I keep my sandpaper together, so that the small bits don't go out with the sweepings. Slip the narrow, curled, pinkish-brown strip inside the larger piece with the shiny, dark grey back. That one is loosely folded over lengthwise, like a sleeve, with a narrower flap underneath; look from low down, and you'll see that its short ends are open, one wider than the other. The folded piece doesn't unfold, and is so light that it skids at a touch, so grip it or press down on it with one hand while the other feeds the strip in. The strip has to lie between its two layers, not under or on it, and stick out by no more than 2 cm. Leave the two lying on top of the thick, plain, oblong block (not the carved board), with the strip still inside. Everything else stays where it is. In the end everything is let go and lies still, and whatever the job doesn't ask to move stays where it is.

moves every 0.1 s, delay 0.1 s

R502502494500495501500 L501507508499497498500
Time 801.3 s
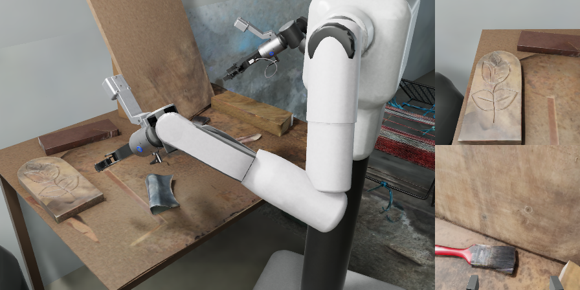C529 R505639614421559514518501598070e614629555 L434638471439560552566502575071e547627417

R504503489499491502500 L503515516498494496500
R508506487499489503500 L506520527499493495500
R508507485499487503500 L506522530498492495500
R507507489499491501500 L505517525499495496500
R507507489500490502500 L505517525500495495500
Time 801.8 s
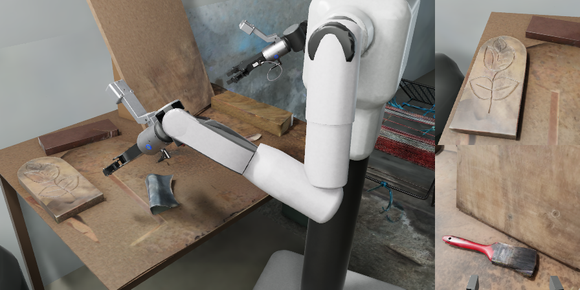C529 R507641607417555498499503600070e619627556 L435647481438566542557501582071e548630429

R508506483499485504500 L504522524498492494500
R508508488499489502500 L506518525499494495500
R508507489499489502500e516490514 L506517526499494496500
R508506482499486504500e518488518 L505522526498492495500
R509510486500488501500 L506520527499494494500
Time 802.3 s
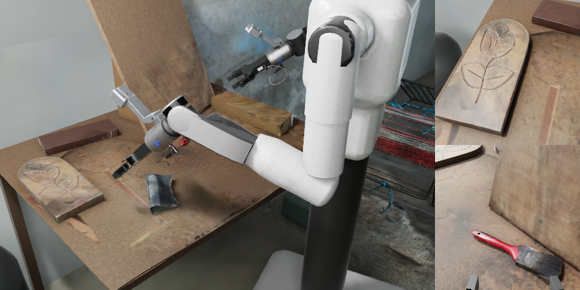C529 R510642599415548477476503597070e624624561 L437657491439573530545501589071e550631444

R508510484499487501500 L505519526499494495500
R507507482499485503500 L504520524498492495500e500496529
R505505487499489503500e512486521 L506517523499495495500e498497516
R505505486499488503500e513483525 L504513518499496497500
R510511483500485501500 L503512515499496497500
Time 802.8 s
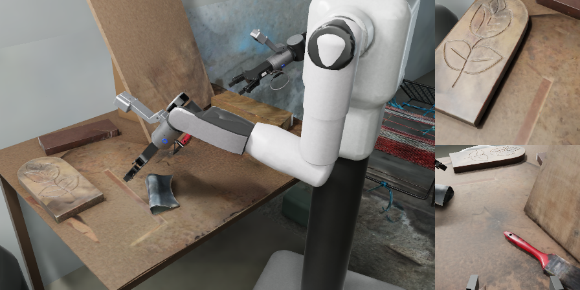C529 R513644591420543458455502589070e628619568 L439666500441578521534500594071e551630456

R508509486499488501500 L504510514499497497500
R504504489500491502500e504488517 L501504507
R504503489500492502500e506485520 L500501503
R506507491500492501500 Le494502490
R505506492500493501500 Le493502487
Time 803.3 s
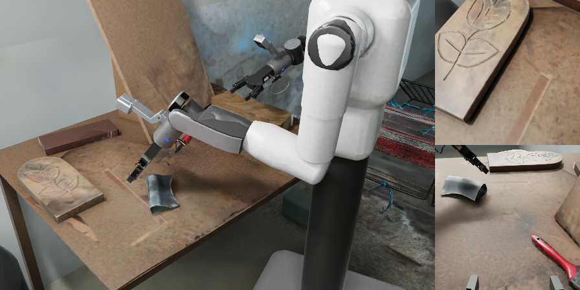C529 R516647585427539444440501580070e630613577 L440668504443580519531499595071e549629457

R502502494500495501500e502488515
R501501495500496501500e504484518
R504505495500495500500
R504505494500495500500 Le492502486
R502502495500495501500e500488514 Le490502483
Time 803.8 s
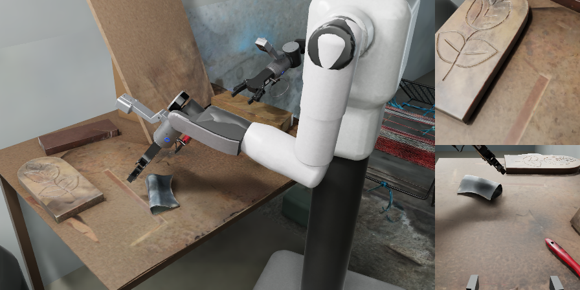C529 R517648582431538438433500574070e630609582 L440668504443580519531499595071e547630455

R501501497e501487513 L499500498
R502503500
L501501501
L501500501
hold
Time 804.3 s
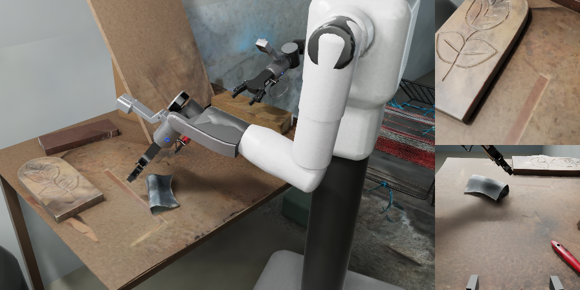C529 R517648581433537436431500573070e630607585 L440668504443580519532500595071e545630452

hold
hold
hold
hold
hold
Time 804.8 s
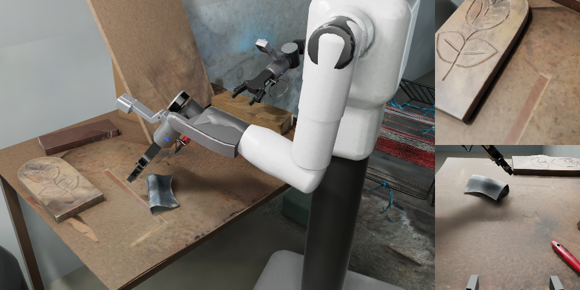C529 R517648581433537436431500573070e630606585 L440668504443580519532500595071e544630450

L493504490500500499500
L487509481499500498500
Re503489509 L486517477498500497500
Re503485512 L490523483498500496500e481499480
R502503500 L496527490498500495500e484498484
L499528494497500496500
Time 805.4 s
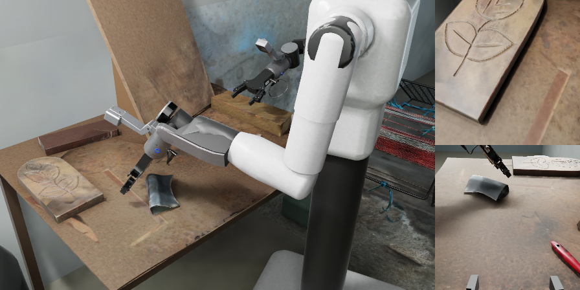C529 R517648581433538436431500572070e632603587 L435677497447583517532500595071e540630445

R504505501502503497474 L510519505499501497500
R508511503504506494474e515478509 L519510510500503498500
R513515502506506492482e518475508 L523504515500505499500e506501488
R517518500507505491500 L523502515500506500500e503500484
R516517500506506492500 L522501513499507501500
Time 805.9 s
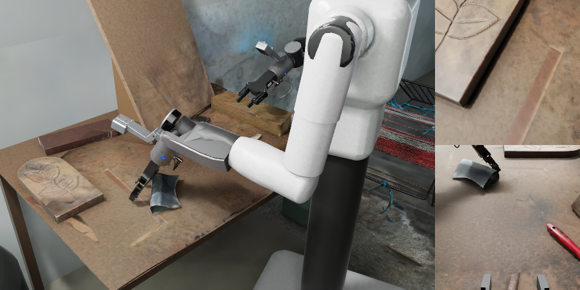C529 R520653582431548446438500578044e636598588 L443681502451585520537500593071e540630441

R515517501506506492500 L523501513499507500500
R515518500506506491500 L525502512499507500500
R515517500506506492500 L525501510500507500500e503499483
R515516500506506492500 L526502508500507499500e501498479
R514516500506506492500 L525501505499508500500
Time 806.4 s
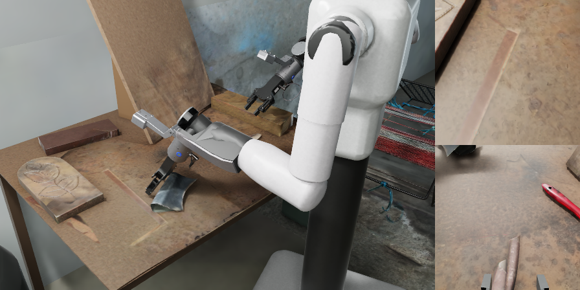C529 R527662584434563461448498585044e643592587 L454682507453585525548500588071e542630435

R514516499506505492500 L527501504500508500500
R514517498506505492500 L528501503500507500500
R514517499506506492500 L526501500499507500500
R513516499506506492500 L526501500500507500500e502495478
R512514498505505493500 L512494501501506501500e493495480
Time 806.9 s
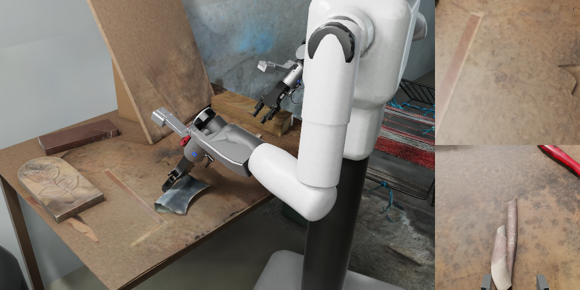C529 R534670587440577477458494590044e647590586 L467681509457584532558500581071e544629425

R510513497504504494500 L498486504502506503500
R507509495502502496500 L494480503504507506465
R503504494 L498480500506509507465
R501502495 L503487487504508506476
R501502496 L503493479501505504494
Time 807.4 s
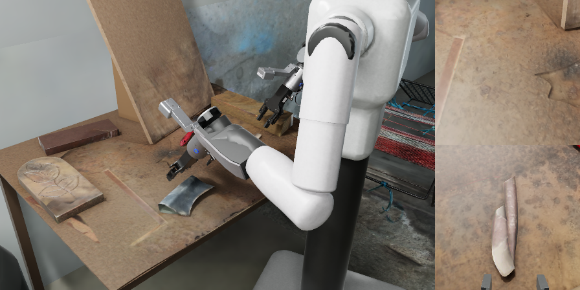C529 R536673587444581483461492592044e648589585 L467673509454578544568499573036e540625414

R501502496 L503497479500503502500
R500501497 L501498486e496488480
L501500488500500500464e497490484
L501500489500500500464
L502500490500500500477
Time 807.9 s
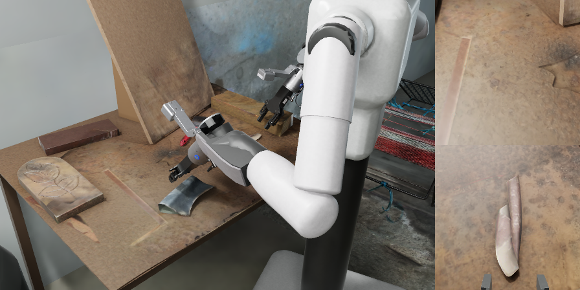C529 R537673586444581482461493592044e647589585 L468672502454577545570500571003e539619404

L501500491
L501500493
L501500493
L501500493
L501501493
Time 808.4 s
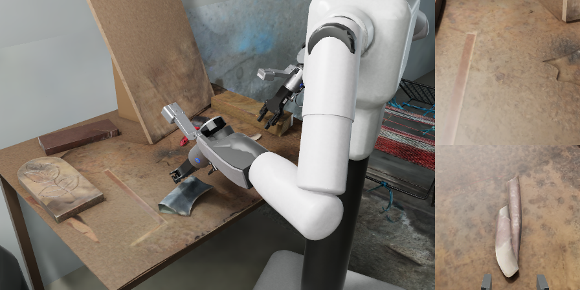C529 R536673586444581482460493592044e647589586 L468672499454577545570500571000e540617400

L500501496
hold
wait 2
R492506496
R485511492499499500500
R487509494
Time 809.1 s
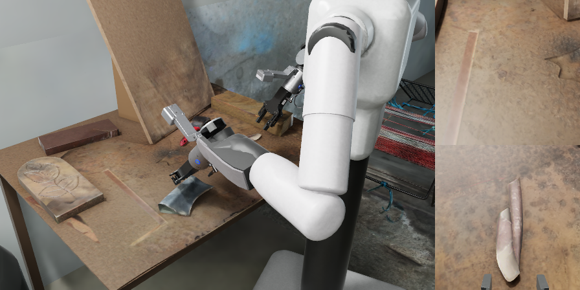C529 R534676584444581481460494591044e645591586 L468672498454577545570500571000e540616399

R488508496499499500500
R490510496
R491509496
R494505498
R498506499
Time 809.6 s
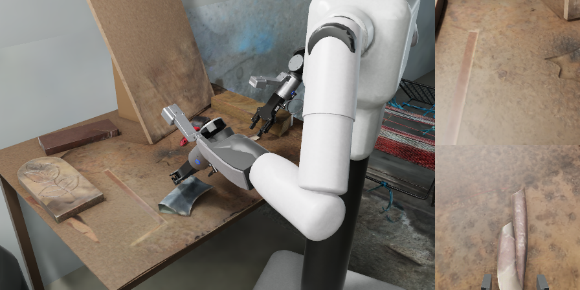C529 R529679582444580480459494591044e641596586 L468672498454577545570500571000e540616399

R500508500
R500508500
R499507500
R499504500
R500505500
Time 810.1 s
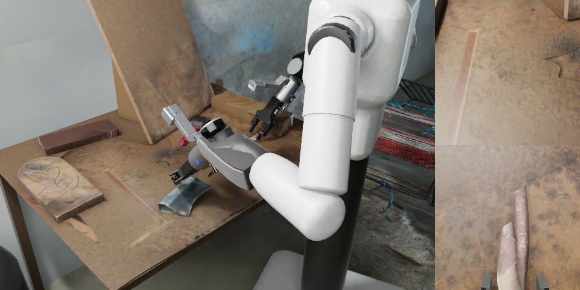C529 R529682582444581480459494591044e640598586 L468672498454577545570500571000e540616399

R500506500
R501505500
R500502500500500500481
R500501501500500499481
R500501500500500499488
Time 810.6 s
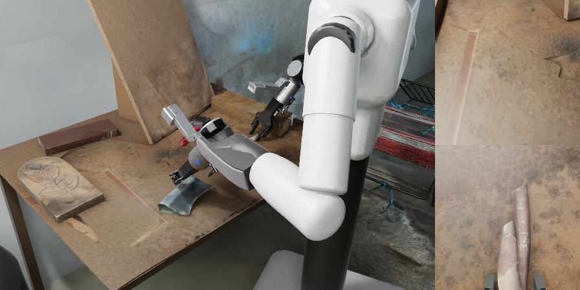C529 R529683582444581480459494591028e640598586 L468672498454577545570500571000e540616399

hold
hold
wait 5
R500493500
R500486499500499500500
R495484494500496501500
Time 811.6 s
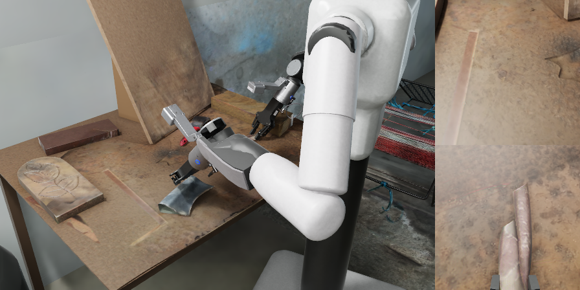C529 R529681581445581479458495591027e639598586 L468672498454577545570500571000e540616399

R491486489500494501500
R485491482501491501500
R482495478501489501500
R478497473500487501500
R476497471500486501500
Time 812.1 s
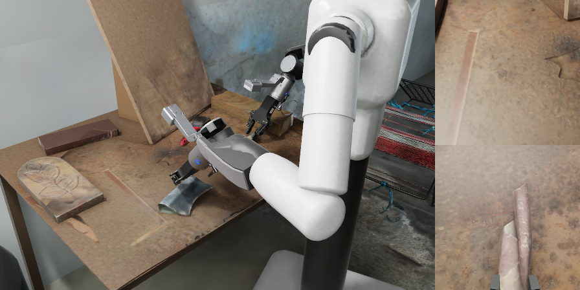C529 R524679572450581471444495582027e634600589 L468672498454577545570500571000e540616399

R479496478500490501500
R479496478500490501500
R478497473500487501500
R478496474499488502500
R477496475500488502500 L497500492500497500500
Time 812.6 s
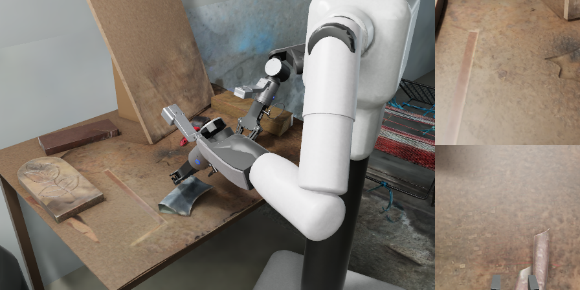C529 R514678559457581460428495569026e621606590 L468672498454577545570500571000e541616399

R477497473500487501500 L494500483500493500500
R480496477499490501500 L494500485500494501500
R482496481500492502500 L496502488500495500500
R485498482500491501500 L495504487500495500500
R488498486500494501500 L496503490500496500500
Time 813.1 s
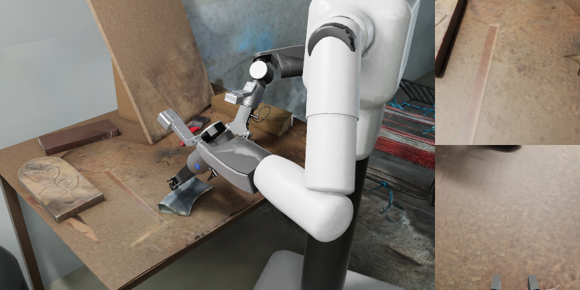C529 R507679547465581453416496555026e610611589 L465673491450576540563500578000e543616398

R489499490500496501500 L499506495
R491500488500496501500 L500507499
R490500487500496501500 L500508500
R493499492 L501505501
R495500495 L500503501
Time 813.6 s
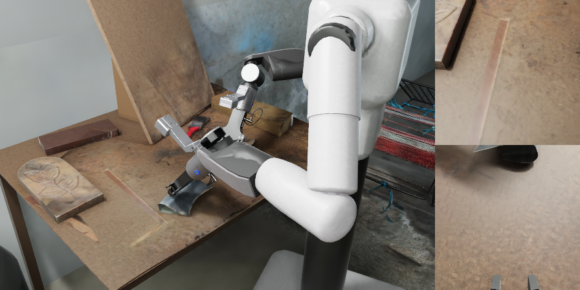C529 R503679542467581451413495550026e604613587 L465676489449577539562500579000e544616398

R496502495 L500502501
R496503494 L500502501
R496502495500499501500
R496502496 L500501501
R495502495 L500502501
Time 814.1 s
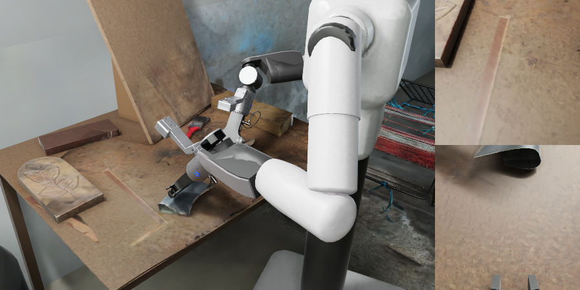C529 R502681540468581451413495549026e602614586 L465677489449577539562500579000e544616398

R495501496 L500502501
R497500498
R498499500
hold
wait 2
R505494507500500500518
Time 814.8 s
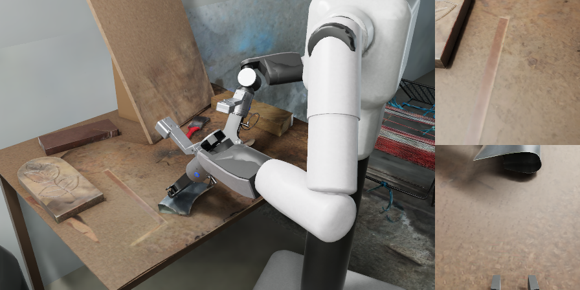C529 R501681539467581451413494549026e602614586 L465677489449577539562501579000e544616398

R511489515500500500518
R518486525500501500512
R522486528500502500500
R517491521
R518495522500505499500
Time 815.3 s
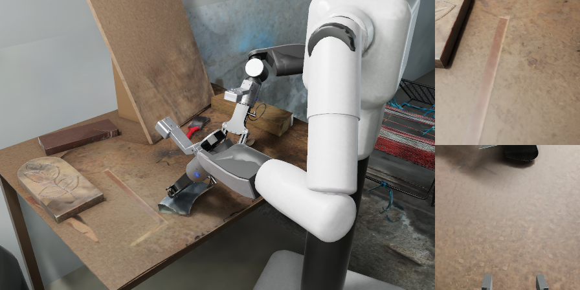C529 R508675548466581451414494550043e610609590 L465677489449577539562501579000e544616398

R521495525500508499500
R523497529501508499500
R524499528500509499500
R525500530500511499500
R525502529500511499500
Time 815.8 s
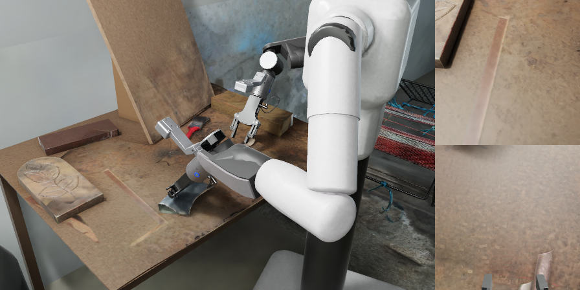C529 R517673561459580456423495563043e622602593 L465678489449577539562501579000e544616398

R522502524500510499500
R519502519500508499500
R516502516500506499500
R513501513500505499500
R509501509500503499500
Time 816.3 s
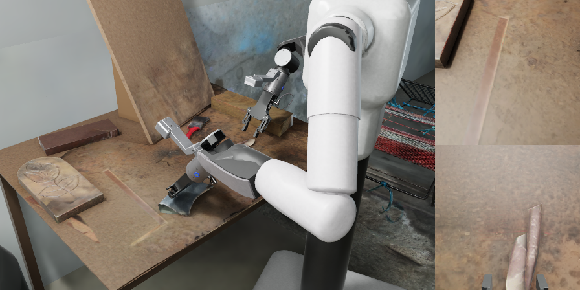C529 R525673570454580462432496573043e632595594 L465678489449577539562501579000e544616398

R507500507500502499500e507498497
R505500507500503500500e507498497
R505500506500503500500
R506500505500502500500
R505499506500502500500
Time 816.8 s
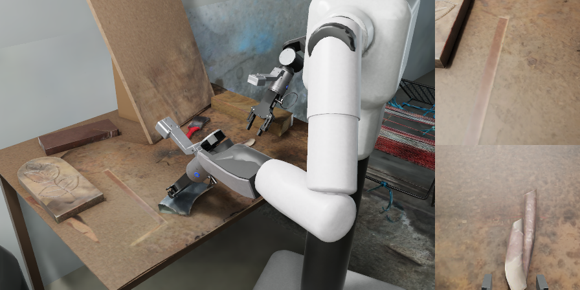C529 R528674573453581464435496576043e635593593 L465678489449577539562501579000e544616398

R505500506500502500500
R504500505500502500500
R502500503
hold
hold
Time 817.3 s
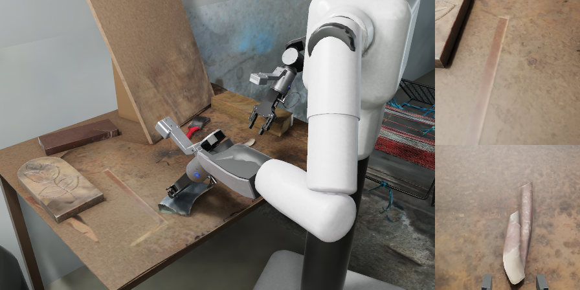C529 R529674575452581465437497578043e636592593 L465678489449577539562501579000e544616398

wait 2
R493506497501503500500
R488512493501505500500
R488510490499504500500
R491509494
R492510497500502500500
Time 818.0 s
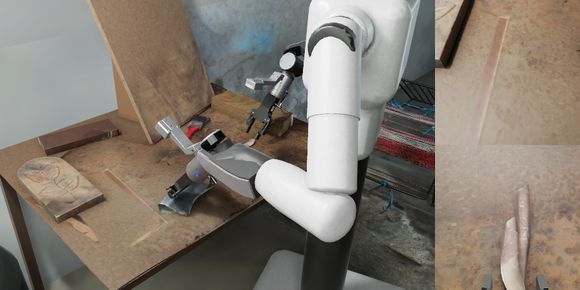C529 R526678573451581468441496581043e634596591 L465678489449577539562501579000e544616398

R494510496
R496507496500502500500
R498506498
R499507499
R500508499
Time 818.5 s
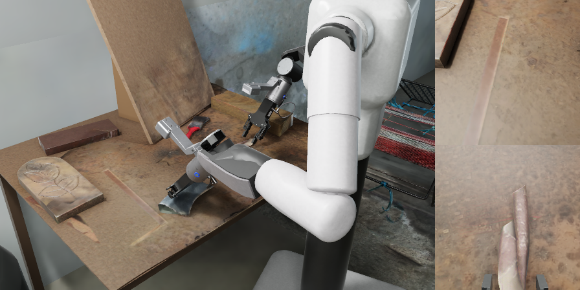C529 R524682572450581470443496582043e633600589 L465678489449577539562501579000e544616398

R499505499
R499505499
R499505499
R500504499499500500481
R500502499499500500481
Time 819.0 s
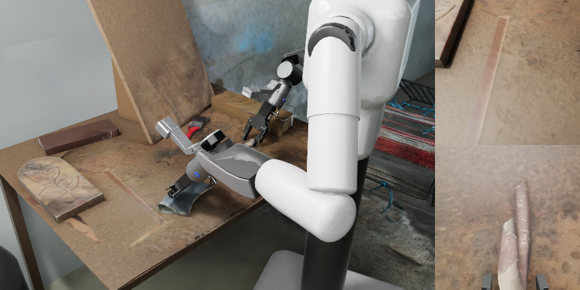C529 R524684572450581469443496582038e632601589 L465678489449577539562501579000e544616398

R500501499500500500487
hold
hold
hold
hold
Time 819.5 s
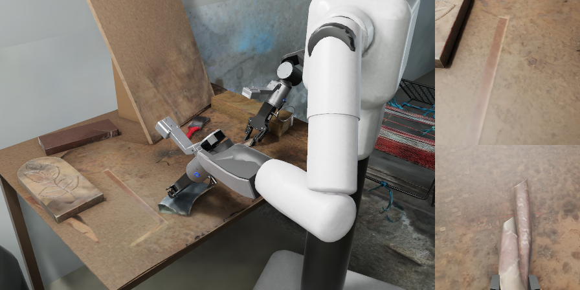C529 R524684572450581469443496582027e632601589 L465678489449577539562501579000e544616398

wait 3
R499493499500499500500
R498487498
R494486495500496500500
R491490491500494500500
R487495484500492501500
R483497479500490501500
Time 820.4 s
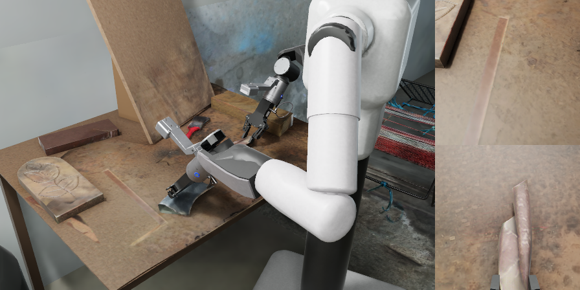C529 R521680568453581466437496578027e628602590 L465678489449577539562501579000e544616398

R479498474500487500500
R475497472500486501500
R481497480500491501500
R482497480500491501500
R480499475500488500500
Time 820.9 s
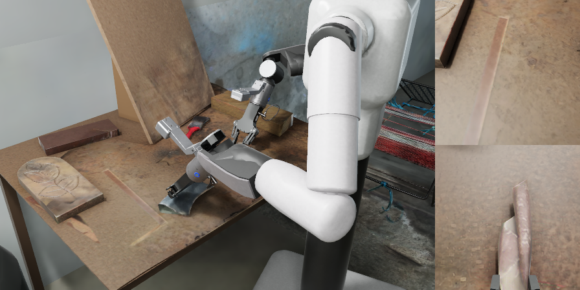C529 R513680556461582457423496564027e617608590 L465678489449577539562501579000e544616398

R483498481499491501500
R485498484499493501500
R487501484500493500500
R489499486500494500500
R491499489500496500500
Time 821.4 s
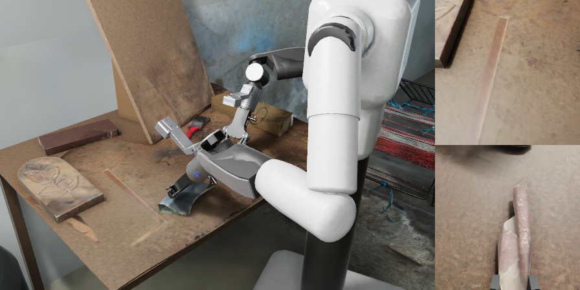C529 R506680547467581452415497552027e607612588 L465678489449577539562501579000e544616398

R492501489
R492501487499497500500
R495501492
R496501495
R497502494
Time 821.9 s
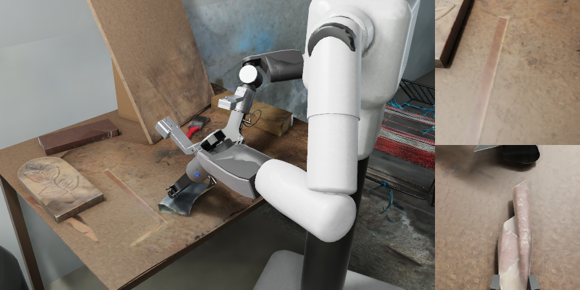C529 R503680542469581450413497549027e602614587 L465678489449577539562501579000e544616398

R497502494
R496502495
R496502495
R497501495
R497501496
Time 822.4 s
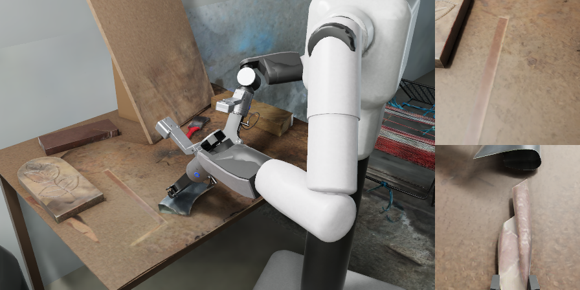C529 R501681539469581450413497549027e601615586 L465678489449577539562501579000e544616398

R498501498
hold
hold
hold
R495501492
R490501484
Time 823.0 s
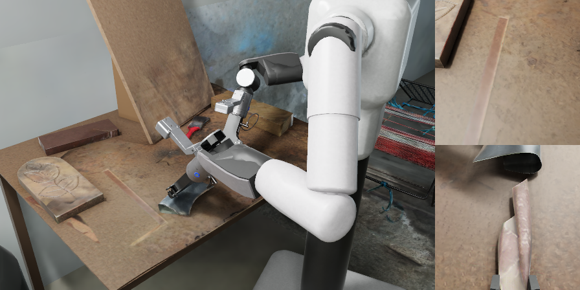C529 R500682538469581451413497549027e599616584 L465678489449577539562501579000e544616398

R487500476
R486500475
R484500471
R483501470
R482500468
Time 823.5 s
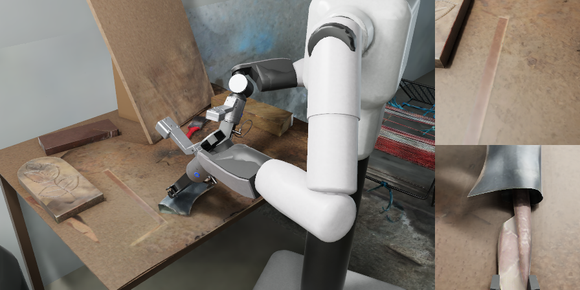C529 R493683526469581451413497549027e591619579 L465678489449577539562501579000e544616398

R482500468
R483500470
R485500473
R491500484500501500512
R497499494500501500512
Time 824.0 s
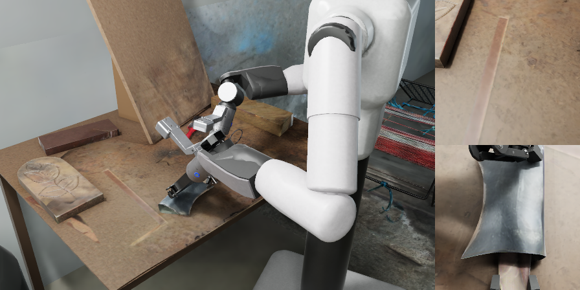C529 R486683513469581450413497550030e583622572 L465678489449577539562501579000e544616398

R500500500500500500509
hold
hold
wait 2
R503501505496500501500
R506501511493500502500
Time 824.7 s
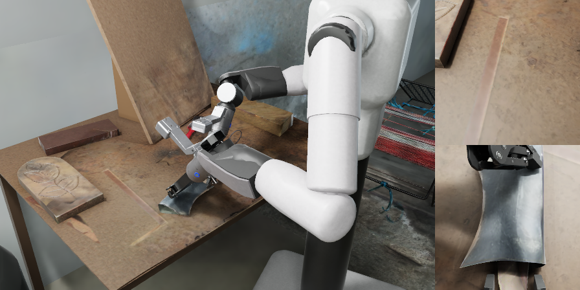C529 R486682512468579448413497549039e584622572 L465678489449577539562501579000e544616398

R509504518492500501500
R509504518492500502500
R508504518492500502500
R508504516493500501500
R504503511496501500462
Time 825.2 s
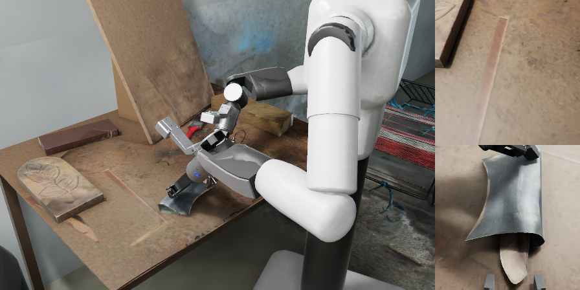C529 R490683520466570437412500548039e590622574 L465678489449577539562501579000e544616398

R501501505499501500462
R500500500500500500474
R500500500500500500494
hold
hold
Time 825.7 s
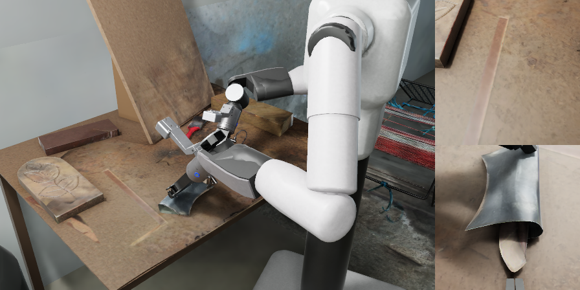C529 R490684521466569437413501549000e590622574 L465678489449577539562501579000e544616398

hold
R497500496498500501500
R494500491496500502500
R492501487496501502500
R492501485497501502500
R492500484
R492500484
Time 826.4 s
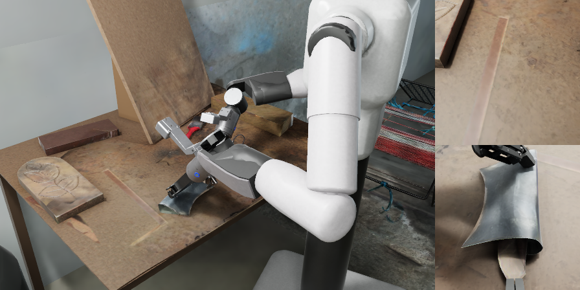C529 R487684515463565433413501549000e589623572 L465678489449577539562501579000e544616398

R492500484
R491499485499500500500
R495498497499500502500e499503494
R500496508500500503500e506501500
R502497509
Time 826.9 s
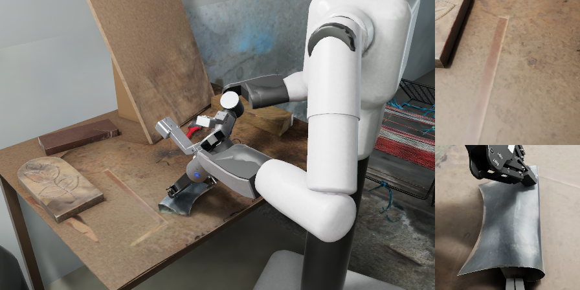C529 R484683512462564433413499549000e587624569 L465678489449577539562501579000e544616398

R500499506502500504500
R498499504502499506500
R498499504503499508514
R497499504503500509514
R497499502503500510512
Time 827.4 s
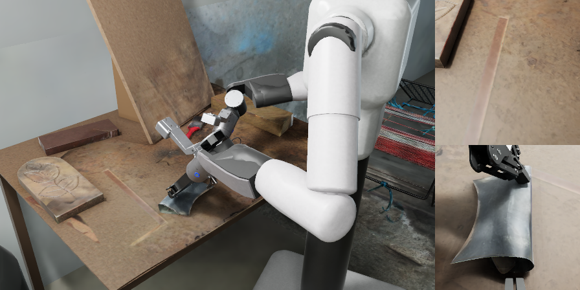C529 R483682514455561435413487548012e590624570 L465678489449577539562501579000e544616398

R497500502503500510500
R497500501503499509500
R497500501503499509500
R497499502503500510500
R498500501504500510500
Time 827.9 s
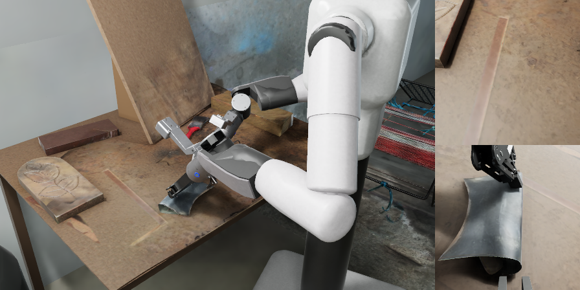C529 R480681516444556438417469546014e593624570 L465678489449577539562501579000e544616398

R498500500503499508500
R498500500502499507500
R499501502502500504500
R502502500
hold
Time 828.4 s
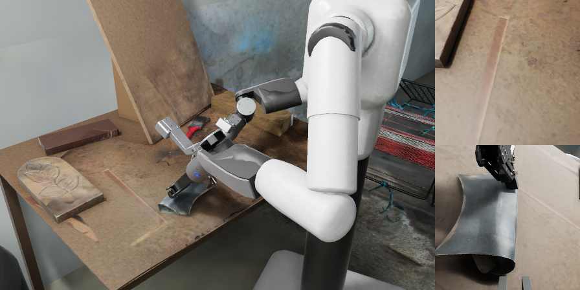C529 R479681516440552440420459544014e595625570 L465678489449577539562501579000e544616398

hold
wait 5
R497501497
R495502493
R493500490
R493499490500501501500
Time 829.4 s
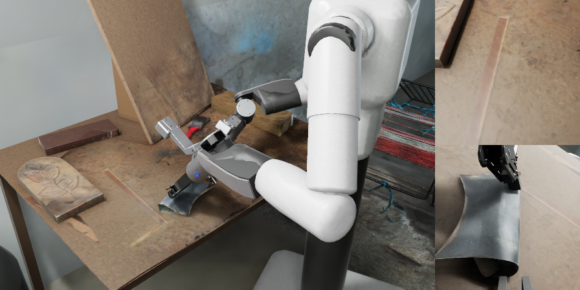C529 R478682514440553440420459544014e594625569 L465678489449577539562501579000e544616398

R493499491 L500491500
R494499490 L500482499
R496499493500500500487 L500473491502501503500
R497498497500500500487 L501470483503501504500
R499499499500500500494 L505472475503502504540
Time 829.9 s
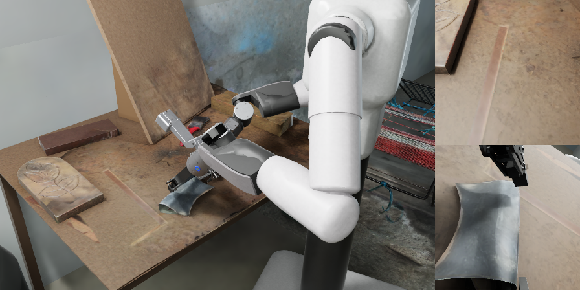C529 R476682511439553441421458545002e593626567 L466669486448575541562500578000e546612393

R499498499 L505473472503502505540
R499498499 L505479473502502504540
L505482477502502504540
L504483479502501504529
L504486482502501503516
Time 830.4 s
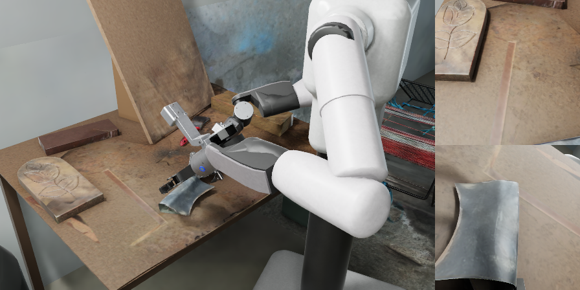C529 R476681511439553441421458545001e593626567 L468658475444568547565500576067e551598381

L504489486
L502493490501501501500
L501493493
L501493493501501502500
L501493494
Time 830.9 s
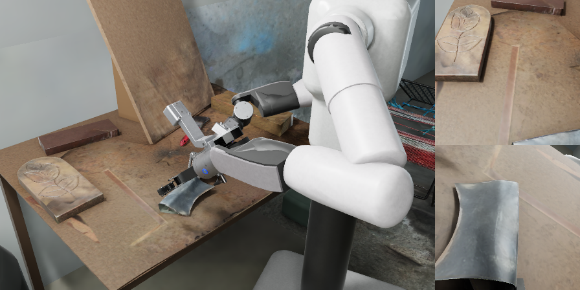C529 R476681511439553441421458545001e593626567 L469654470443566550566500575070e555590376

L501495494
L500494496
L501493496501500501500
L501494496
L500496497501501501500
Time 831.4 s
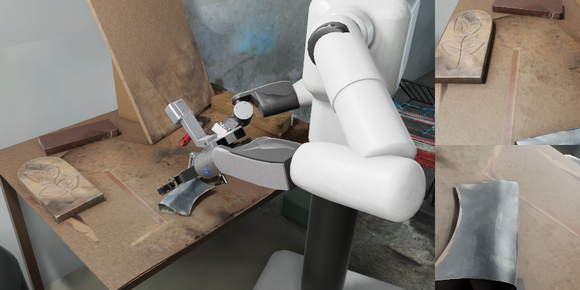C529 R476681511439553441421458545001e593626567 L469652467443565550566500575070e558587375

L499497499
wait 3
L499498501
hold
hold
R502493503500501500500
R504485507500503500500
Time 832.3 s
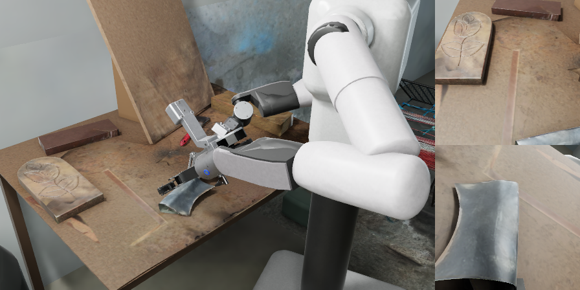C529 R476680510439553441421458545001e594625568 L469652467443564551567500575070e558586375

R508483514500506500500
R511485518500507500500
R515489524500510500500
R518492528501512500500
R521494530501513499500
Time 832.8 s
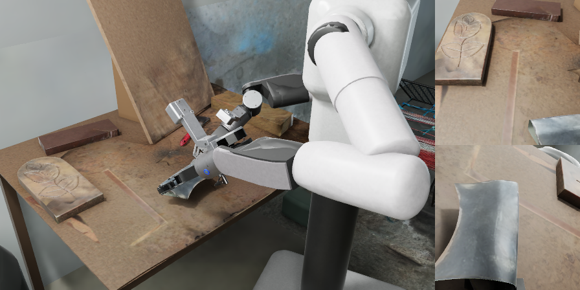C529 R481672520430552451429458556001e604624570 L469651467443564551567500575070e558586375

R522493531500513500500
R519494528500512500500
R520496528500512499500
R521494530500513500500
R521494530501513500500
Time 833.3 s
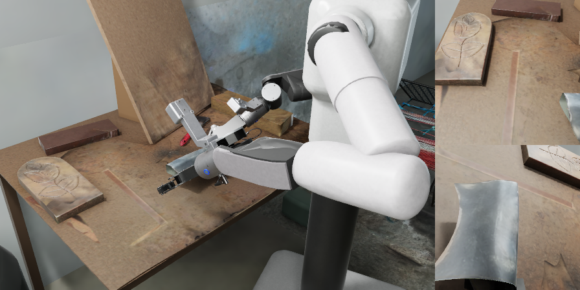C529 R489668535421552468444457571001e620621571 L469651467443564551567500575070e558586375

R522495530500513499500e531492493
R521494530500514499500e530492491
R520496529500513499500
R521497528500512499500
R522498532501514500500
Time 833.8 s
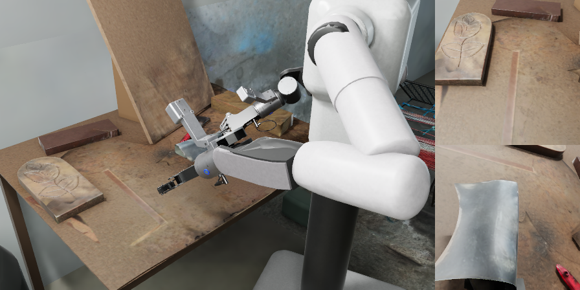C529 R498664550416552487461458582001e633617568 L469651467443564551567500575070e558586375

R520499529501513500500
R521501528500512499500
R521501531500513499500
R521502530500513499500
R521502529500514499500
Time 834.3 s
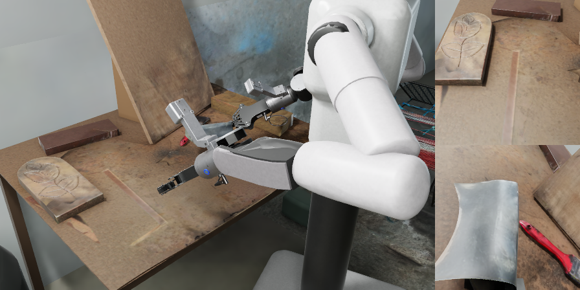C529 R507663565415552507481457588001e643613563 L469651467443564551567500575070e558586375

R521501531500514500500e516495479
R519501527500512500500
R520502528500513500500
R521502530500514500500
R520502530500514499500
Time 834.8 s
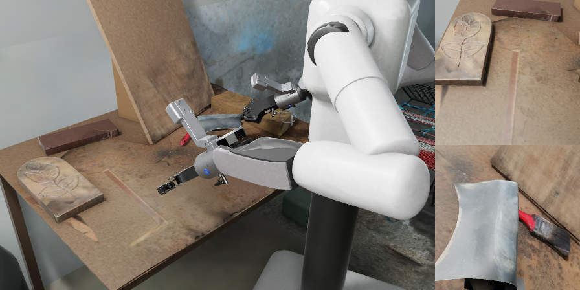C529 R517663580419552527502457590001e649611555 L469651467443564551567500575070e558586375

R520501530500514499500
R520500531501514500500
R519501528501512500500
R519502528500513500500
R521502532500514500500
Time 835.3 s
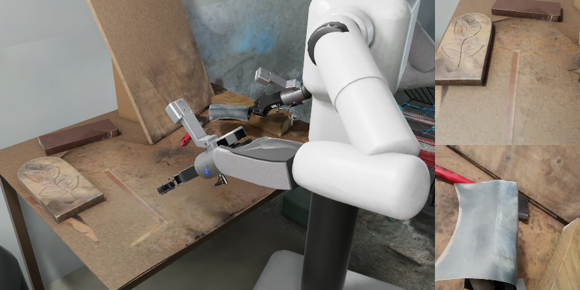C529 R526663594427552545523456587001e651611548 L469651467443564551567500575070e558586375

R520502530500513500500
R521501531500514499500
R521501532500515499500
R518500529501513500500
R517500528501512500500
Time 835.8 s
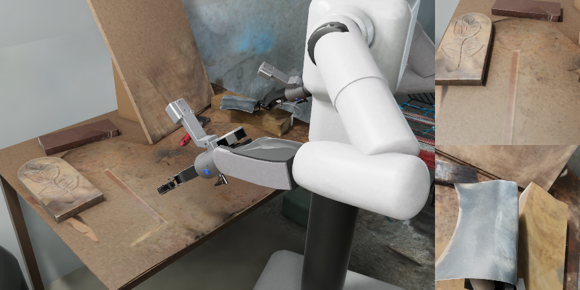C529 R535663609440552561542456579001e649613541 L469651467443564551567500575070e558586375

R518500529500512500500e490509485
R512499520500509500500e492507488
R509500515500507500500
R509500515501507500500
R510501516501507500500
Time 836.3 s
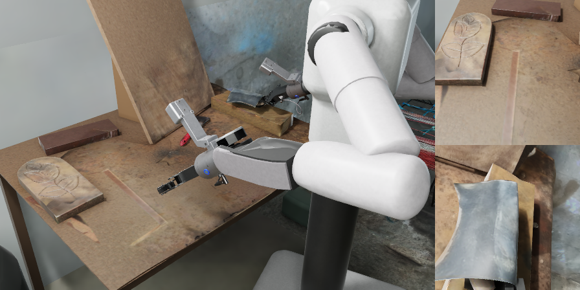C529 R541663619450552569554456572001e646616537 L469651467443564551567500575070e558586375

R509502513500506500500
R508504511500505500500
R506505510501504500500
R505505508
R503505505
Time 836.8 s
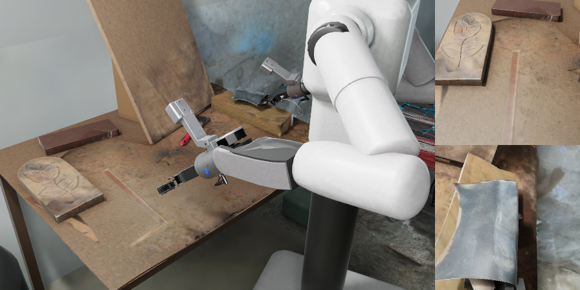C529 R545665624455552573559456568001e644617536 L469651467443564551567500575070e558586375

R502505502
R501506501
R500506501
R500506500
R500503500
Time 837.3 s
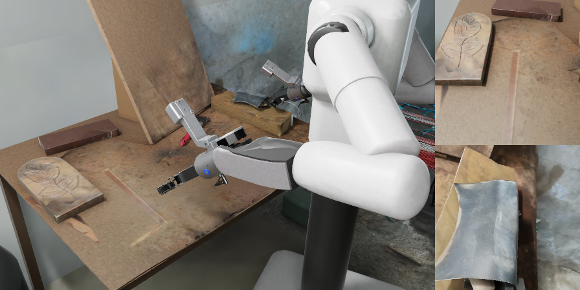C529 R545668624455552573559456567001e643618536 L469651467443564551567500575070e558586375

hold
hold
hold
R500502500
R500503500
R500502500500501500514
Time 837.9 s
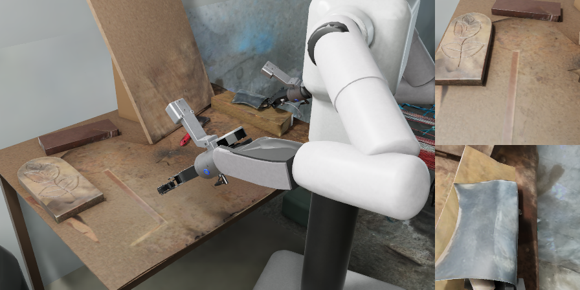C529 R545669624455552573559456567001e643618536 L469651467443564551567500575070e558586375

R500501500500501500514
R500501500500500500511
hold
hold
hold
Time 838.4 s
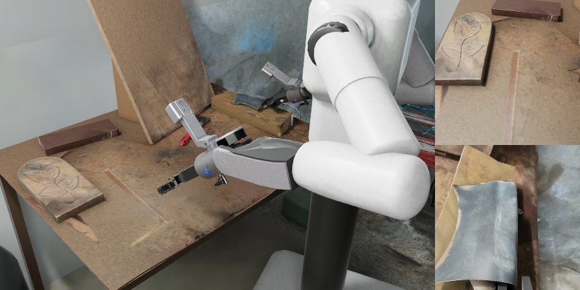C529 R545669624456551574560456567014e643617535 L469651467443564551567500575070e558586375

hold
R505500496
R509499491
R512498489
R512498489
R513494488498501501500
R513489486496501502500
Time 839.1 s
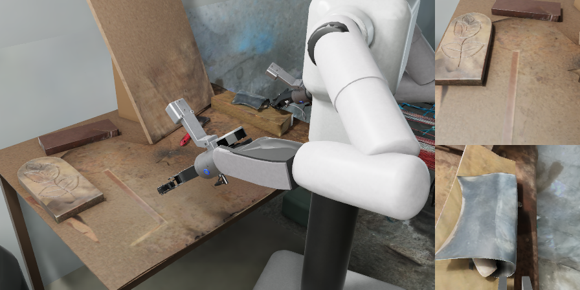C529 R550668619455552573560457567014e647614532 L469651467443564551567500575070e558586375

R509485488492501505500
R504484490489501507500
R501481493488501508540
R500481494487501508540
R500484496490501506540e505495500
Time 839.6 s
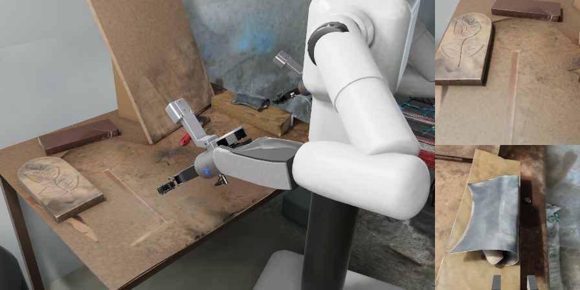C529 R551660613449560562564478574045e651610528 L469651467443564551567500575070e558586375

R500487498493501505526e505496502
R501493499497501502514
R501497501499500500505
R501499500
hold
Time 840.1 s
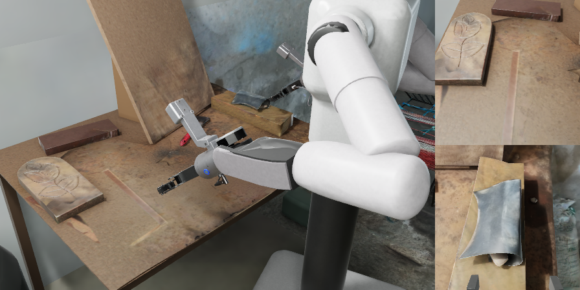C529 R551657613447562558565486574070e652609528 L469651467443564551567500575070e558586375

hold
hold
hold
hold
hold
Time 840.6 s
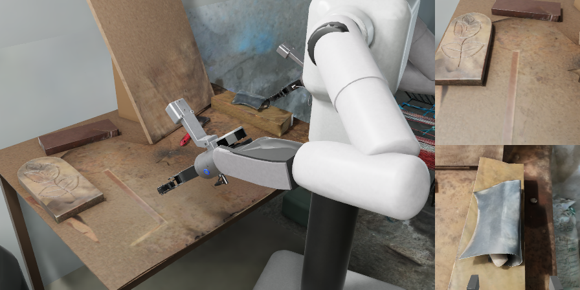C529 R551657613447562558565486574070e652609528 L469651467443564551567500575070e558586375

hold
hold
hold
hold
hold
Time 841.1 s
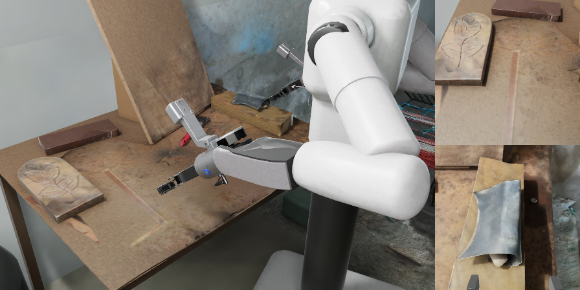C529 R551657613447562558565486574070e652609528 L469651467443564551567500575070e558586375

hold
hold
hold
hold
hold
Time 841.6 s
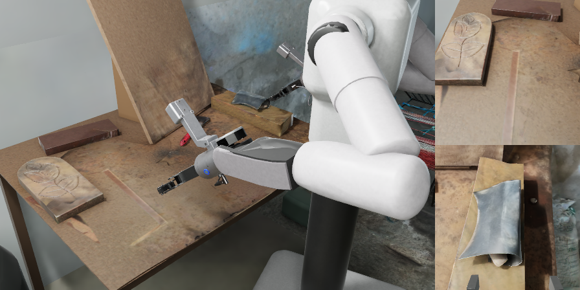C529 R551657613447562558565486574070e652609528 L469651467443564551567500575070e558586375

done
